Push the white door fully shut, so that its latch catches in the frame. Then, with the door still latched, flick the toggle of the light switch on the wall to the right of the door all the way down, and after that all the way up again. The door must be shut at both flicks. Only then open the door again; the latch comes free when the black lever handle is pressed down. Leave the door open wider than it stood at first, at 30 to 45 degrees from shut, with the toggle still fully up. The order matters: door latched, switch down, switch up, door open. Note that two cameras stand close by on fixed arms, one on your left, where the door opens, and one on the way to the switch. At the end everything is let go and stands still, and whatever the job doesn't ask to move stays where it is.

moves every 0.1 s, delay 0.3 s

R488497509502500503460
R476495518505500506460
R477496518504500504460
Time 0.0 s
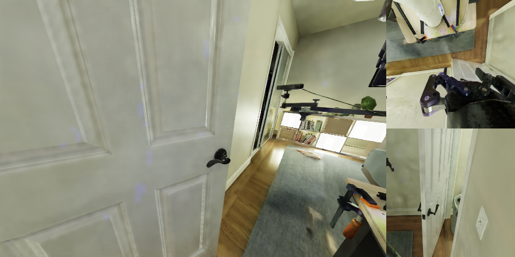C519 R592497304500600502419501442087e696433245

R479497517504500504460
R475493519505501506460
R474494520505501506460
R473496520505500505460
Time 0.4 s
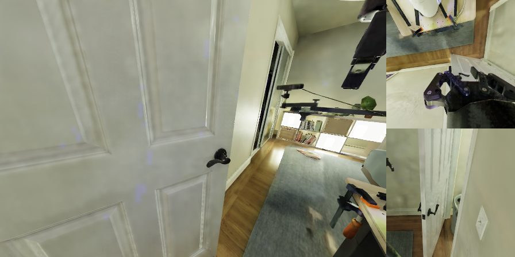C519 R582495311492599507419498442053e692430247

R472494522506500506468
R474495520505500505478
R474495520505501505488
R472494521505501506500
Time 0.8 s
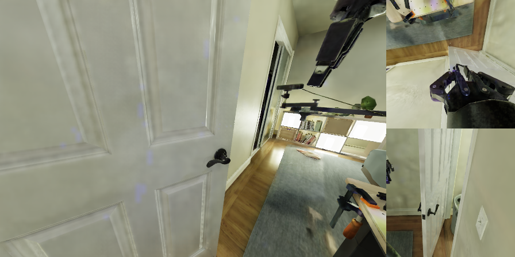C519 R571492319482597515419494442012e687427250

R474494520505501506500
R474495520505500506500
R472494521506500506500
R473495521506501505500
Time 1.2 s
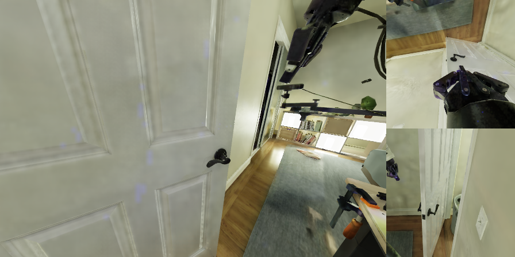C519 R558490328473594522419491442000e679424254

R475495522505501505500
R474495523505501506500
R476496523505500506500
R478498526506500506500
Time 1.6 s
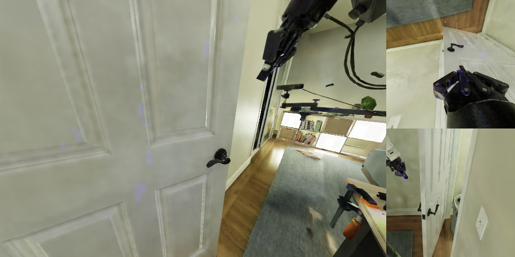C519 R547487337465589530420488442000e673422258

R480497529506501507500
R488499520504501504500
R492500512502500502500
R493497511502500503500
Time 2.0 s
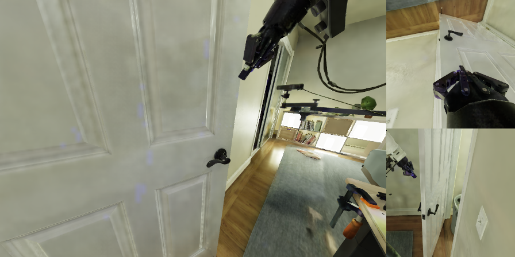C519 R539486348458583536421485441000e667420263

R494499514
R495503512
R496499509
R496498508
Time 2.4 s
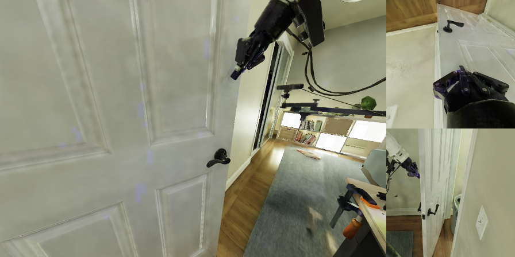C519 R536486352455581538421484441000e664420265

R496500510500501500500
R494500511499502501500
R491499517499504503500
R489500521498505504500
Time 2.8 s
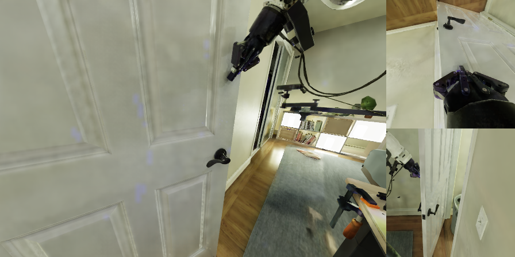C519 R534486356455581538421483441000e661419269

R487500527498506505500
R485500529497506505500
R482499530497507505500
R481499530496507505500
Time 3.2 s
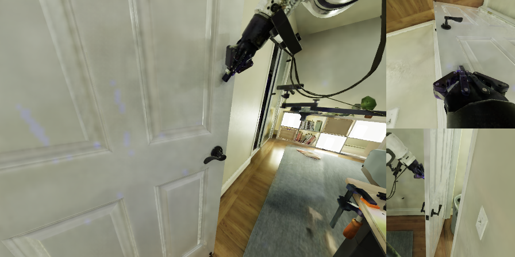C519 R531486363454580538418477448000e657419274

R480499530497507505500
R481499530497506506500
R480499529497506506500
R479499528497506505500
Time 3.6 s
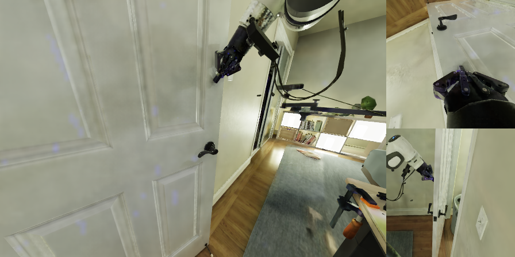C519 R523486375451578539415468458000e650420285

R479499528497507505500
R479499529497507505500
R480499526497506505500
R481499522497505504500
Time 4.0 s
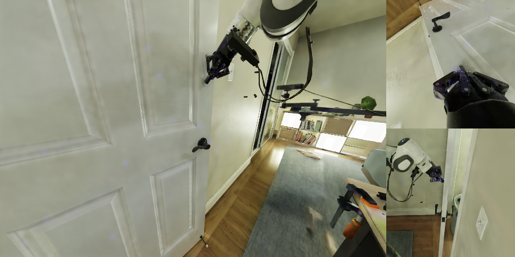C519 R515486387449576540415459468000e643424295

R489500512499503502500
R491500511499503501500
R491499511499504502500
R490499512499503502500
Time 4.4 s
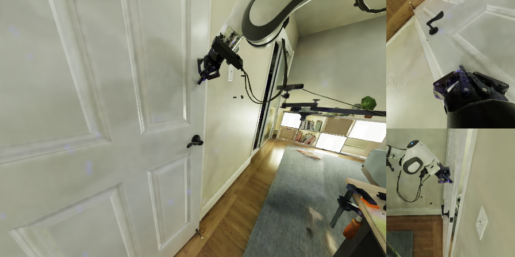C519 R508486396447575540415453476000e637428304

R492501510499502502500
R494499507
R494499507499502501500
R495500506
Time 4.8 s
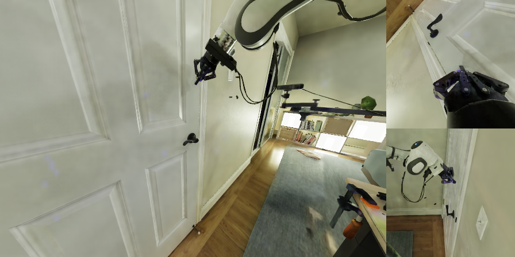C519 R505486400447574541416450480000e635430307

R495500506499501501500
R495500506499502501500
R495500507
R496500503
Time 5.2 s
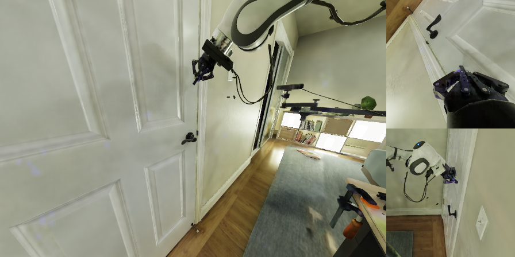C519 R503486402446574541416449482000e633432309

R499499502
hold
hold
hold
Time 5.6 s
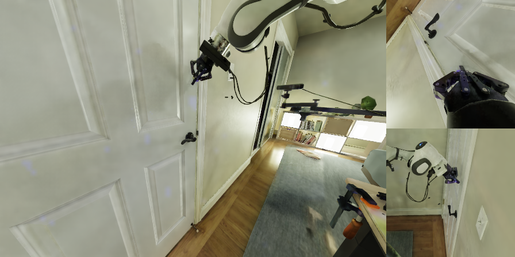C519 R501486404446574541416448484000e631433310

hold
R498500502
R496500504
R495501505
R495501506
R495500505
R494499505
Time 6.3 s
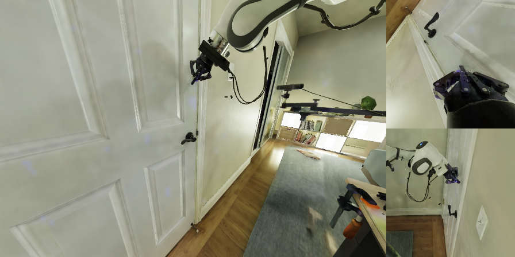C519 R500486405447574542416448484000e630434311

R495500505
R495500506
R493500507
R500500500500500500500
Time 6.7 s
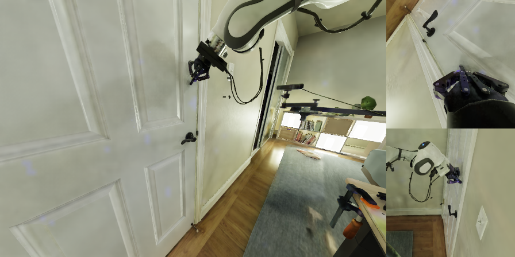C519 R499486406447574541416449484000e629435313

hold
hold
hold
hold
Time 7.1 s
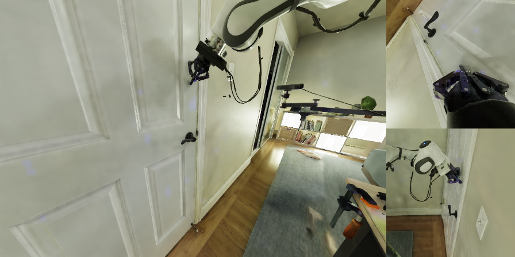C519 R499486406448575541415449484000e629436313

hold
R515496499499503502500
R529493497499505504500
R529495495499504504500
R525496500499504505500
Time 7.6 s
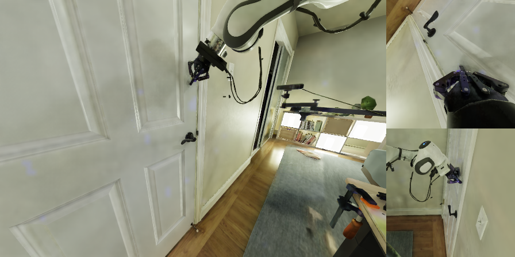C519 R500486407447574542416448486000e631434311

R525494508499505506500
R532491511499506506500
R528491512499506505500
R522492517499505505500
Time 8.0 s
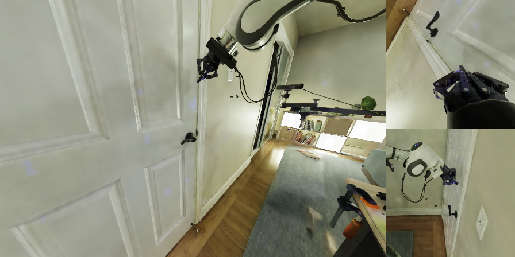C519 R514482409445570546420440495000e638428306

R522492523499505505500
R523491523499505506500
R521490521499505506500
R521492521499505505500
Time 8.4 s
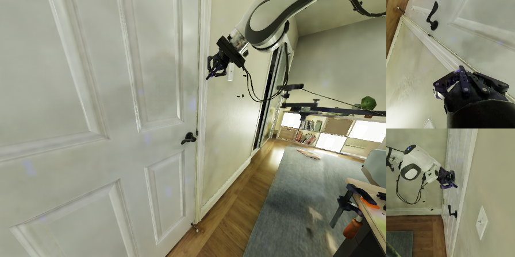C519 R524478417444567550424435502000e642426304

R521492522499505505500
R521490522499505505500
R521490523499505505500
R520490523499505506500
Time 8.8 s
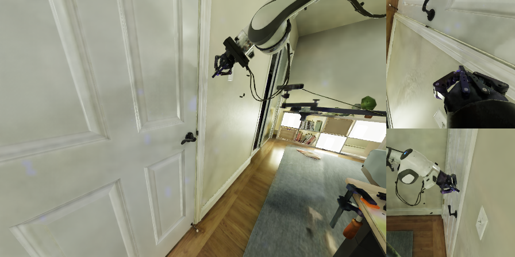C519 R535474428443562554431428510000e644426305

R520491523499505506500
R519492523499505505500
R519491524499505505500
R519490524499505506500
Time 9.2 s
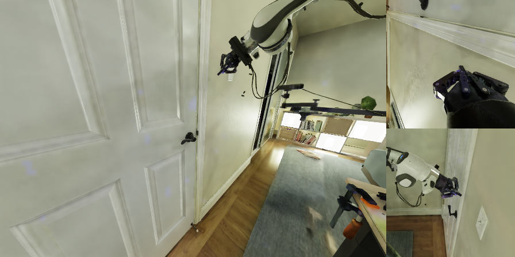C519 R544470437443558558438423516000e646426306

R520491524499505506500
R519491524499504505500
R519491524499505505500
R520491524499505506500
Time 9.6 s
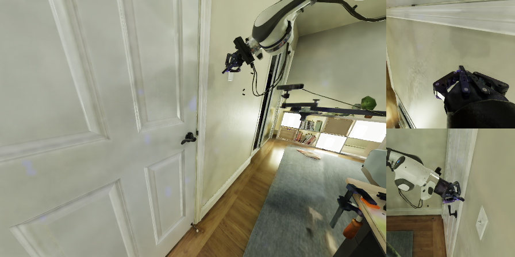C519 R553465447444555562446419523000e647427309

R520491523499505506500
R520490524499505505500
R519491525499505505500
R519491525499505506500
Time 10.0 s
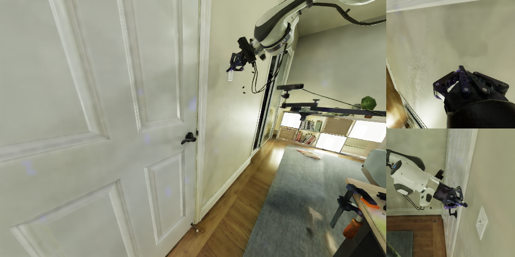C519 R564461459445550567457415529000e648429313

R518491523499504506500
R516492520499504504500
R510495514499502503500
R508496511499502502500
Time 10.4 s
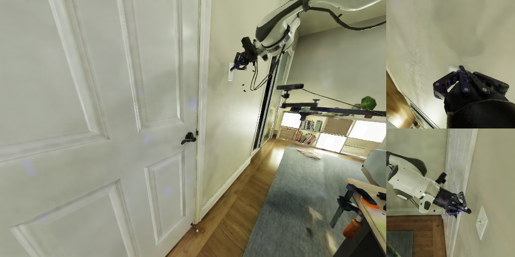C519 R573457469447547571466412533000e649431317

R507497510499502502500
R507497510499502502500
R504498508
R503498506500500501500
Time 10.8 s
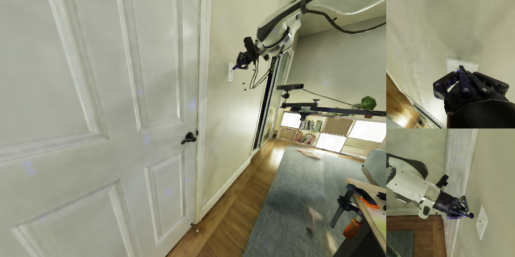C519 R577455473448546572470411535000e649432320

R503498505500501502500
R503499505
R502499506
R503498506499500501500
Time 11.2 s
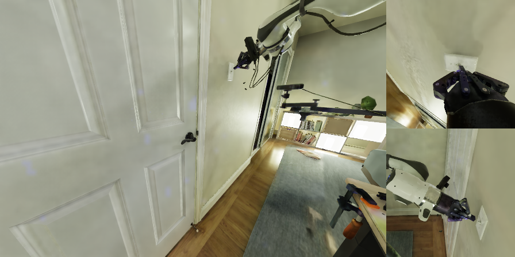C519 R580454476449544573473410536000e649433321

R501499503
hold
R498501500
hold
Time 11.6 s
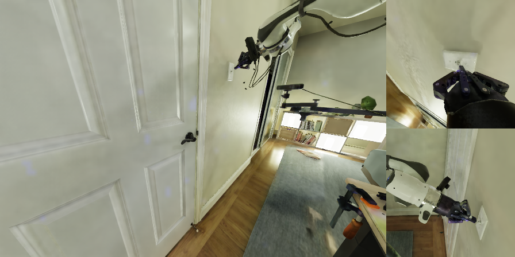C519 R581453478449544574474410536000e650433322

hold
hold
hold
hold
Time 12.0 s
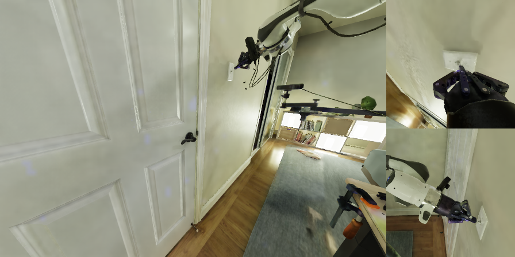C519 R581453478448545573474410536000e649434323

hold
R498498501
R496496502
R494495503
R496497503
R497499504
R497501505
R497500503
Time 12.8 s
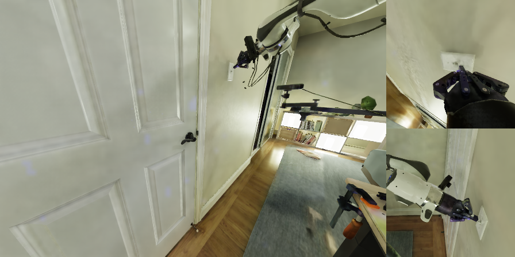C519 R579452479448544573474410536000e649435324

R498500503
R498499502
R497500503
R497501503
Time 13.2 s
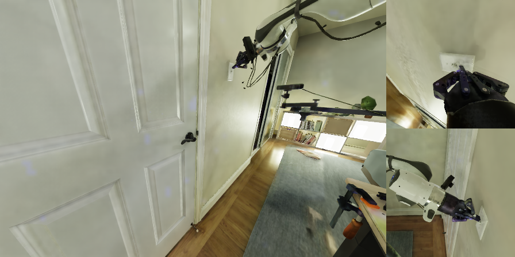C519 R577452480448544573474410536000e648436325

R498500503
R498500503
R498500503
R497500504
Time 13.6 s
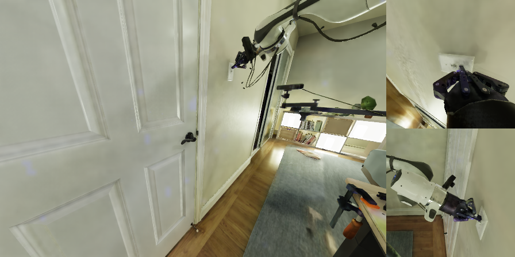C519 R576452481448544573474410536000e647437326

R500500500
R500500500
hold
hold
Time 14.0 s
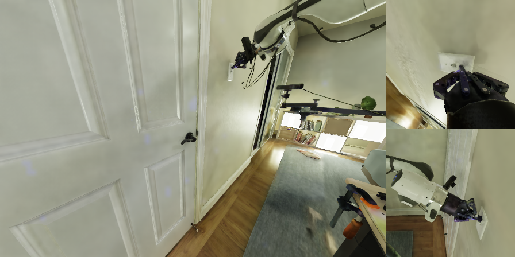C519 R577452482448545573474411537000e647437327

hold
R500505499
R501510498
R501513498
R501509499
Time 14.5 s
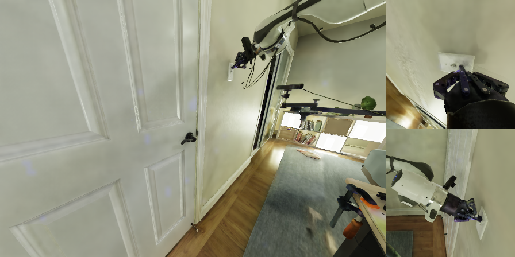C519 R577452482449544573474410536000e647437327

R500508499
R501508499
R507505493
R513503487
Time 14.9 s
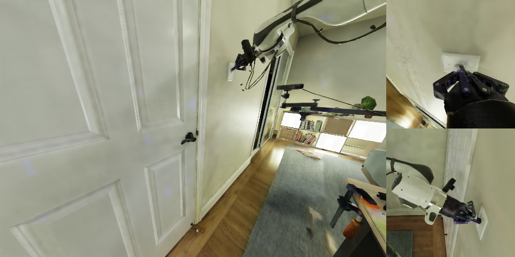C519 R577457481448545573474410536000e648436326

R511509488
R504515493
R501518499
R502509500
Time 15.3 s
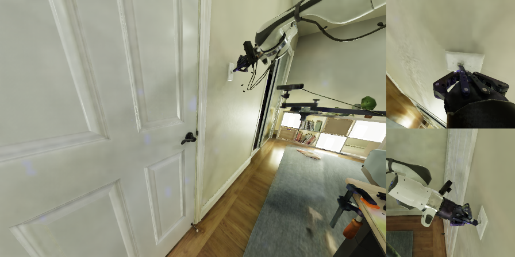C519 R580460478448545573474411537000e649435324

R500504501
R497504502
R496507504
R497505505
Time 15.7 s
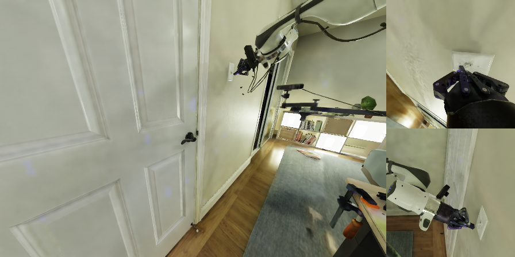C519 R580464478448545573474411537000e650435324

R497505504
R497505503
R498504503
R499501502
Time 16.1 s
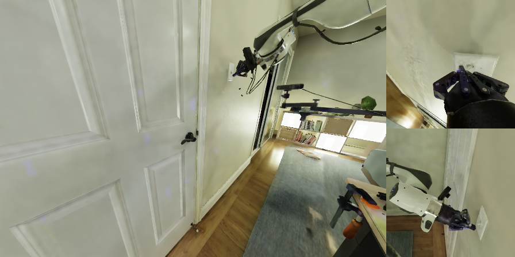C519 R579467479448545573474411537000e649436326

hold
hold
hold
hold
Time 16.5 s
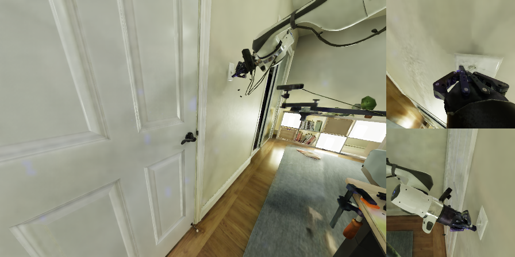C519 R579467480448544573474410536000e649437327

R497500503
R495499506
R495496505
R498492503
R500490500
R500490499
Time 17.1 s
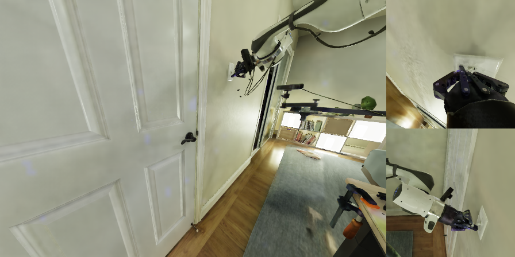C519 R577466481449544573474410536000e648437327

R500488499
R500489499
R503495496
R507499494
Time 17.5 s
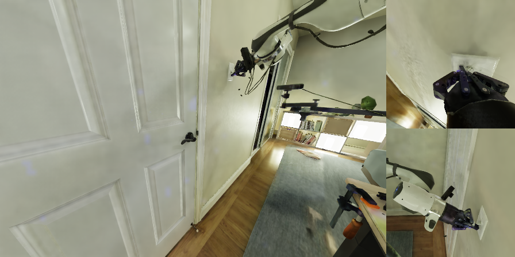C519 R577464481449545573474410536000e648437327

R507498492
R505498492
R505499493
R506499494
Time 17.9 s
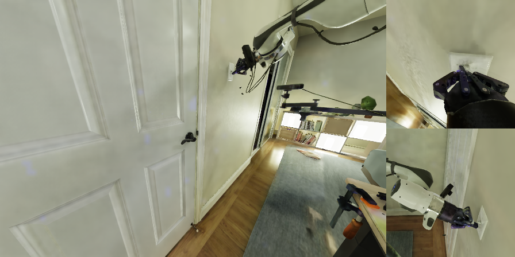C519 R579462479449545573474411536000e649436325

R505498494
R503500496
R501500498
hold
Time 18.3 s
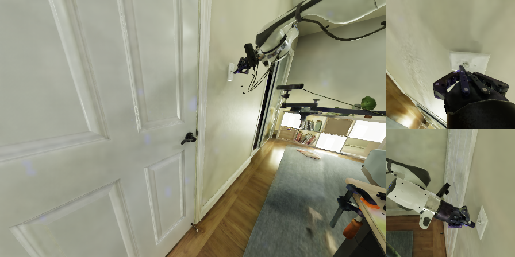C519 R581461477449545573474410536000e650434323

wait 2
R498508486499499500500
R496516474497498499500
R497516473498499499500
R494515477497499499540
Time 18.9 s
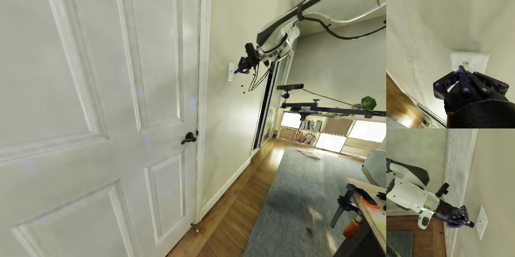C519 R581462476448545573474411537000e650433321

R491520477497498498540
R489522473496498497540
R494511482498499499530
R491512485498499499521
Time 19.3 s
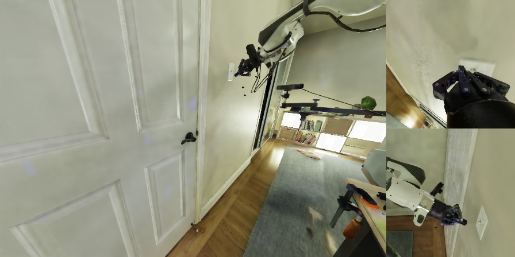C519 R577471463447550568470414541018e651429315

R486518485497498499511
R480524478496498498500
R489512487
R490512488498500498500
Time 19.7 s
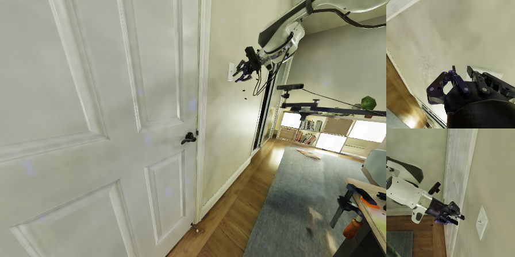C519 R572478456446554565468416543044e650428312

R486517485496499498500
R478523479495498498500
R489512489
R491512491498499499500
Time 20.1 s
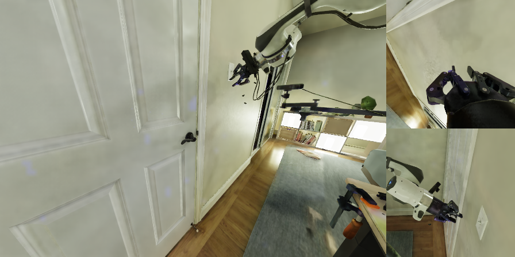C519 R565485449446558561465419546044e649427311

R485518486497499498500
R477524479496498498500
R487513489
R491512491498499499500
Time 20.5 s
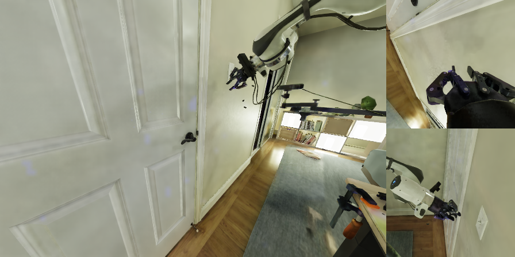C519 R560490444446561558462421549044e647428311

R486517487497499498500
R477524480496498498500
R487514489
R491512491498499498500
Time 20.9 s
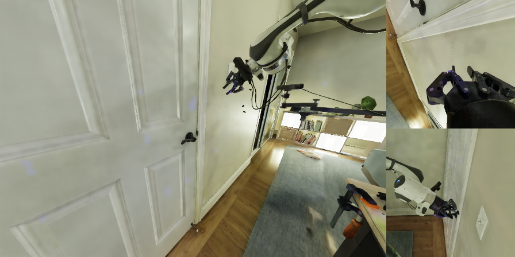C519 R551499436446565553459424551044e645428311

R486517486497499498500
R477523480496498498500
R487514490
R491512492498500499500
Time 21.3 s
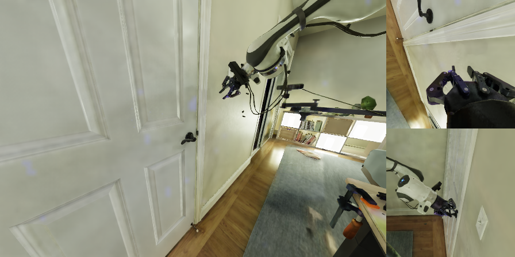C519 R546504431446568550457427553044e643429311

R486516486497499498500
R477524479496498498500
R487515490
R490512493499499498500
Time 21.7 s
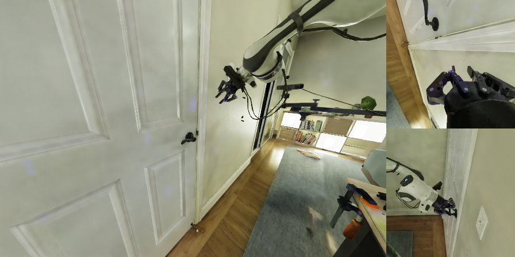C519 R540511425447571546454430555044e640430312

R485516487497498498500
R476523480496498498500
R487514490
R489512492498500499500
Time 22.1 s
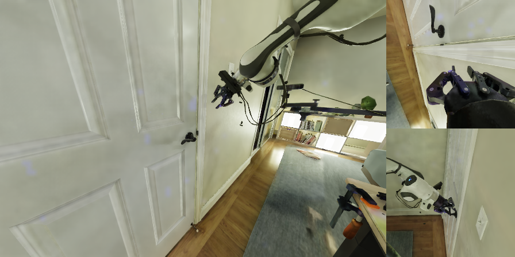C519 R531520417447575540450434557044e636432312

R485516486497499498500
R478523481496498498500
R486514490
R489512493498499499500
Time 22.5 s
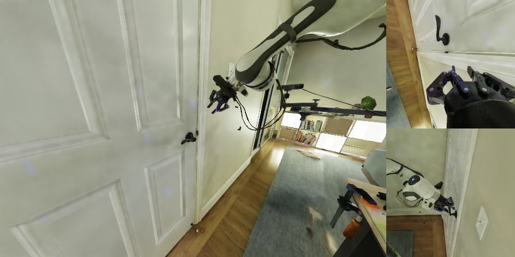C519 R525527411448577536448438558044e632434313

R485516487497498498500
R477523480496498497500
R486514490
R489512492498499498500
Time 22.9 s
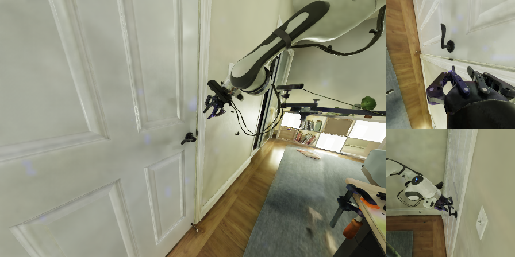C519 R518534405449580531445441559044e628437314

R486516487497499498500
R478524481496498498500
R485515489
R488512493498499499500
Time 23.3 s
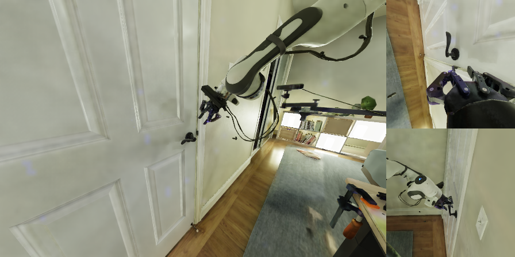C519 R513539400450582528443445561044e624439314

R486515488497499498500
R480520482497498498500
R485515489
R491509495499500499500
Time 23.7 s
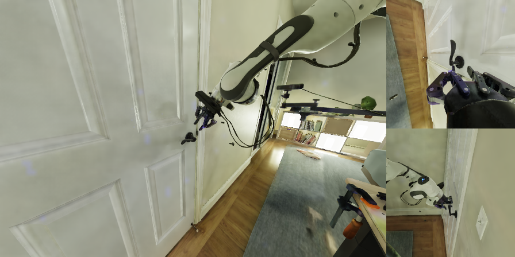C519 R505548392451584522440449561044e618444315

R492508495498500499500
R491509493
R494508495499499499500
R495506496
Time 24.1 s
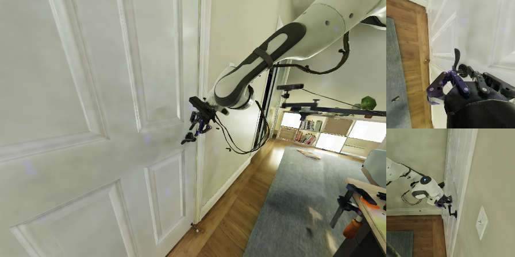C519 R501552389452585520439451562044e615447315

R495505498
R495505497499500499500
R496505497
R496504498
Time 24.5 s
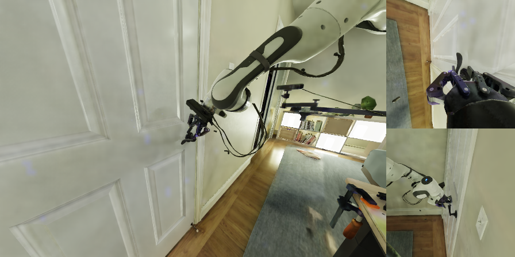C519 R498555387452586519438452562044e613449315

R498503499
R499503500
hold
hold
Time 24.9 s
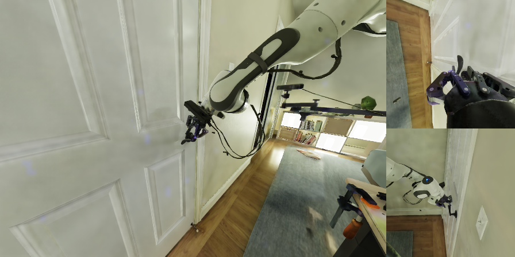C519 R497556385453586518438453562044e612450315

hold
R495506503
R490511505
R488516505500500500495
R490516505499500500495
R494510503500500500460
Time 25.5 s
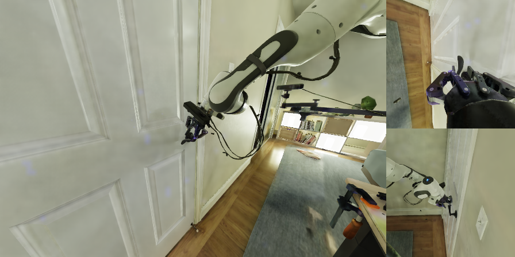C519 R495559386453586518438453562043e610453316

R496506502500499500461
R498502500500499499465
R499502500500500499475
R500503500502500498478
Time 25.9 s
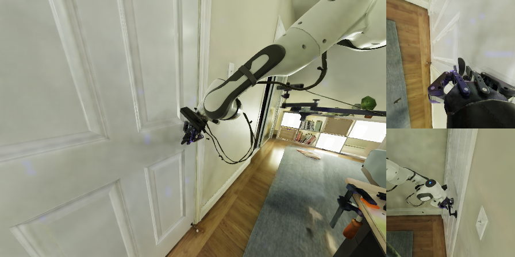C519 R493563388453586518437453562025e607457318

R500504500503500497478
R500508500507500492478
R501511500511500488490
R501512501513501486490
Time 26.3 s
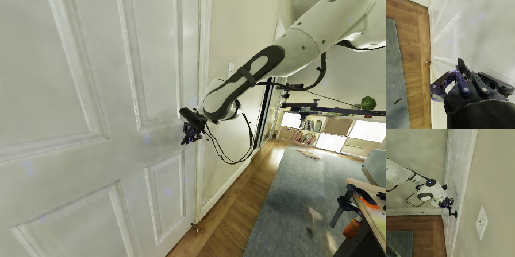C519 R492564388455587520436453561022e605458315

R502511501513501487490
R502511502513501487490
R502511502513501487490
R503510503513500487490
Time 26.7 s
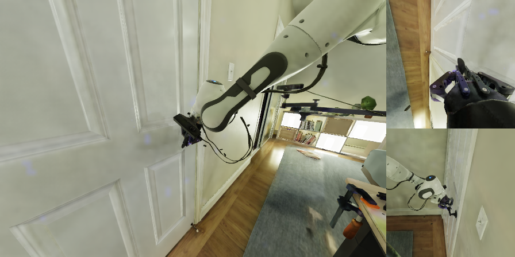C519 R493568388470589535428455552022e598462305

R503509504512500487490
R503509504512500487490
R504509504513501487490
R506505499508502492490
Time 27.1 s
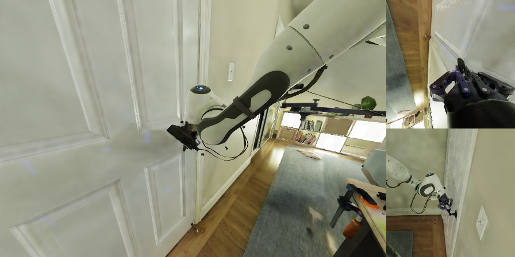C519 R494572389488584554419461543022e590470295

R508502493502502498490
R512501487498502500490
R515501484499503500490
R516498479494504505490
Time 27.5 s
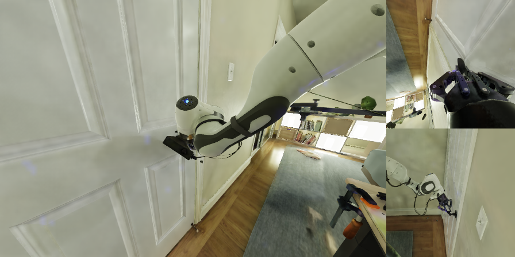C519 R496574389496579562417464541022e588473288

R515494476489504511490
R515492473486504514490
R516493473487503514490
R518493471487504514490
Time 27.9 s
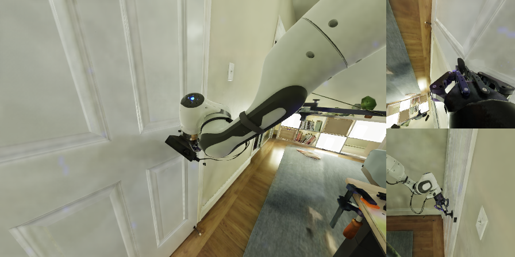C519 R501571380491584554424459550022e592464287

R518492470487504515490
R519493468488504514490
R519493467488504514490
R513497478493502508490
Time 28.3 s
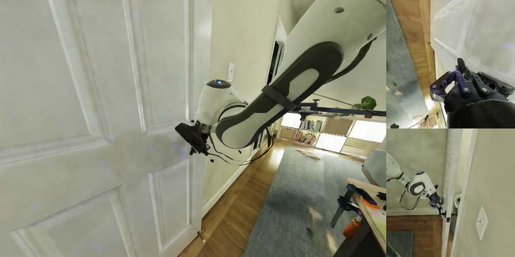C519 R506567371477588541436454561022e600451289

R513497478493502508490
R513494476492505512490
R513493478493503511490
R515498472495502505490
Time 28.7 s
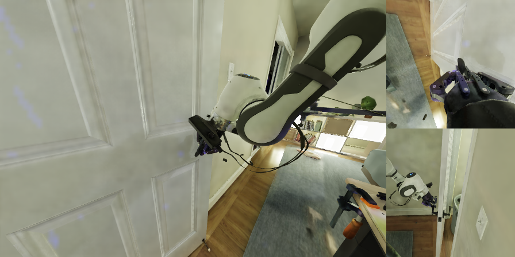C519 R512565361466588532447453570022e610441292

R514501472495503502490
R511501478497502502490
R512502473496502501490
R513501470496503502490
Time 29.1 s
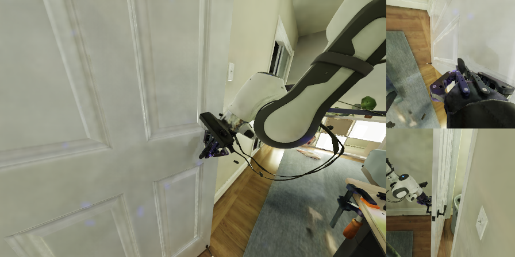C519 R518563351457586527456454577022e616436293

R511500475496502502490
R511501471495502502490
R511500471496503503490
R507499481498502502490
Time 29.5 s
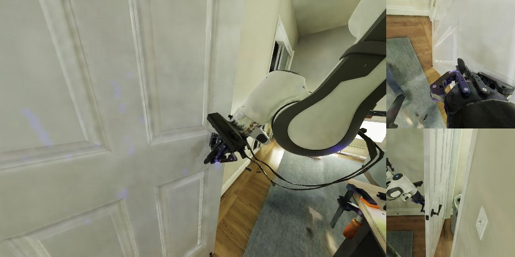C519 R522563341455586524460456581022e620433290

R508500477497502502490
R508500476496502502490
R509499471496503503490
R510500467496503503490
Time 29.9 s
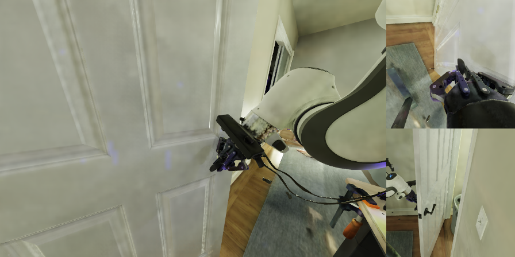C519 R526563332454586522464459584022e623430288

R508501470497502502490
R507500474497502502490
R505499479497502502490
R505499479498502503490
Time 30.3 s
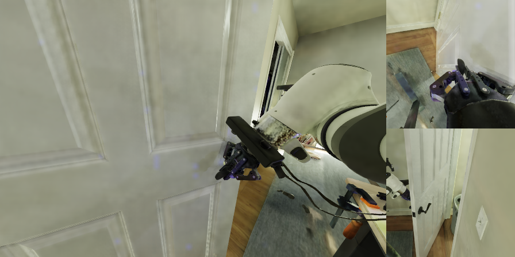C519 R530563319451585519470462588022e626429286

R504500479499501501514
R504502477
R504503478501497498509
R504502480501495499509
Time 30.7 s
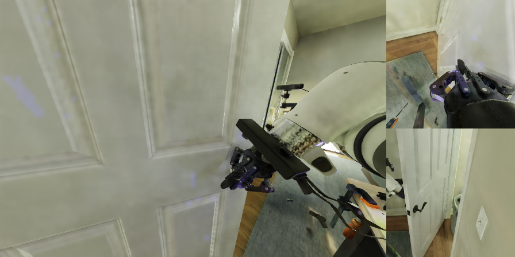C519 R531563312449584519474464590023e626428284

R505501487501496499505
R505501488502496499505
R503500492501498499505
R503501493501497499505
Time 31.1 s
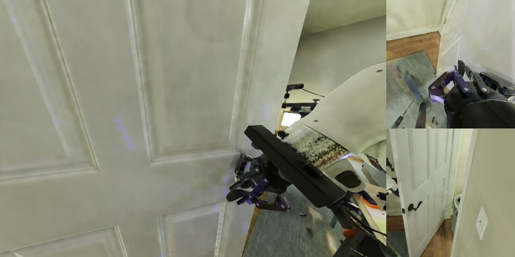C519 R533564304449584517468463588031e626428280

R503502494501496499505
R503501494
R503501494500498499505
R502501494501497499505
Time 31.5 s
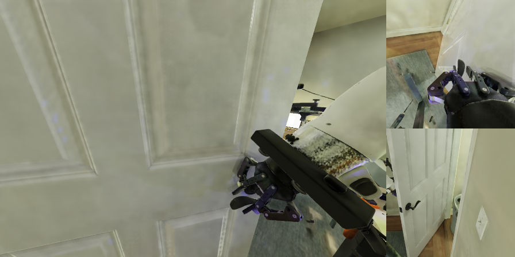C519 R533565300449585516464462585042e626428279

R503501493501496499500
R503501493501495499500
R503502493501494499500
R503501495500497499500
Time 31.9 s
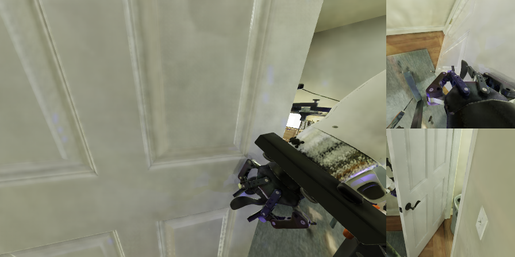C519 R534565297450585515460462583047e626428279

R502500499
hold
hold
hold
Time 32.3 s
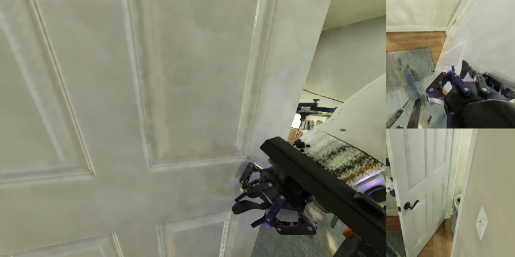C519 R534566295450585513456461581047e627428279

hold
hold
R503490499500499502500
R506480498500499503500
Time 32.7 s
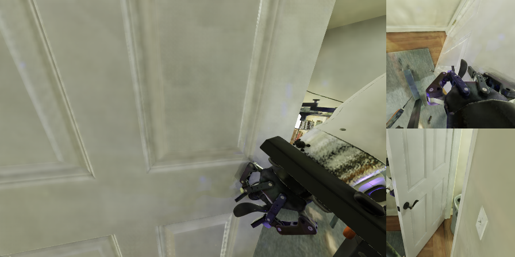C519 R534566295450585513456462581047e628427279

R512472496499499504540
R515473493498498504540
R515477494499498504537
R515482495499499503527
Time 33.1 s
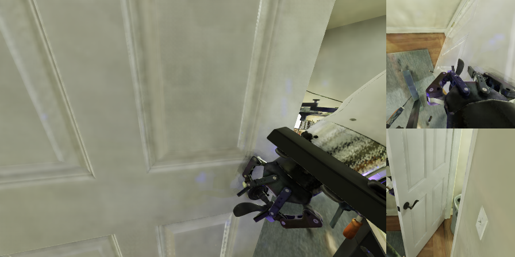C519 R537557295446583512456460580055e636424279

R507490495499500502517
R502498497499500501508
R499502501
R498501500
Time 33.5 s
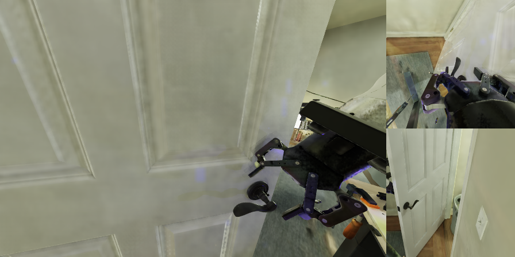C519 R542550293442581510457459581087e646421279

hold
hold
hold
hold
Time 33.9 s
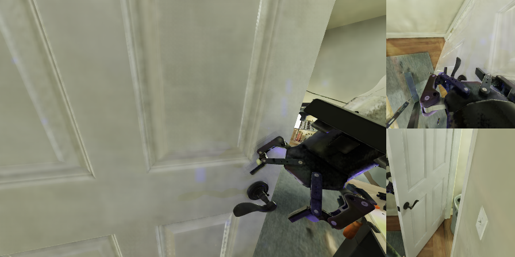C519 R542551293442581510457459581087e646421278

hold
hold
hold
hold
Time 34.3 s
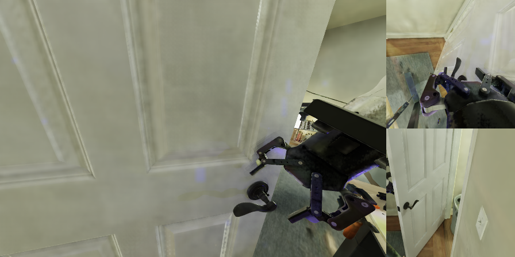C519 R541551293442581510457459581087e646421279

hold
hold
hold
hold
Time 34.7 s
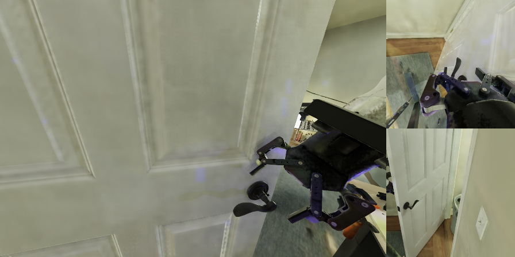C519 R541551293442581510457459581087e646421279

done
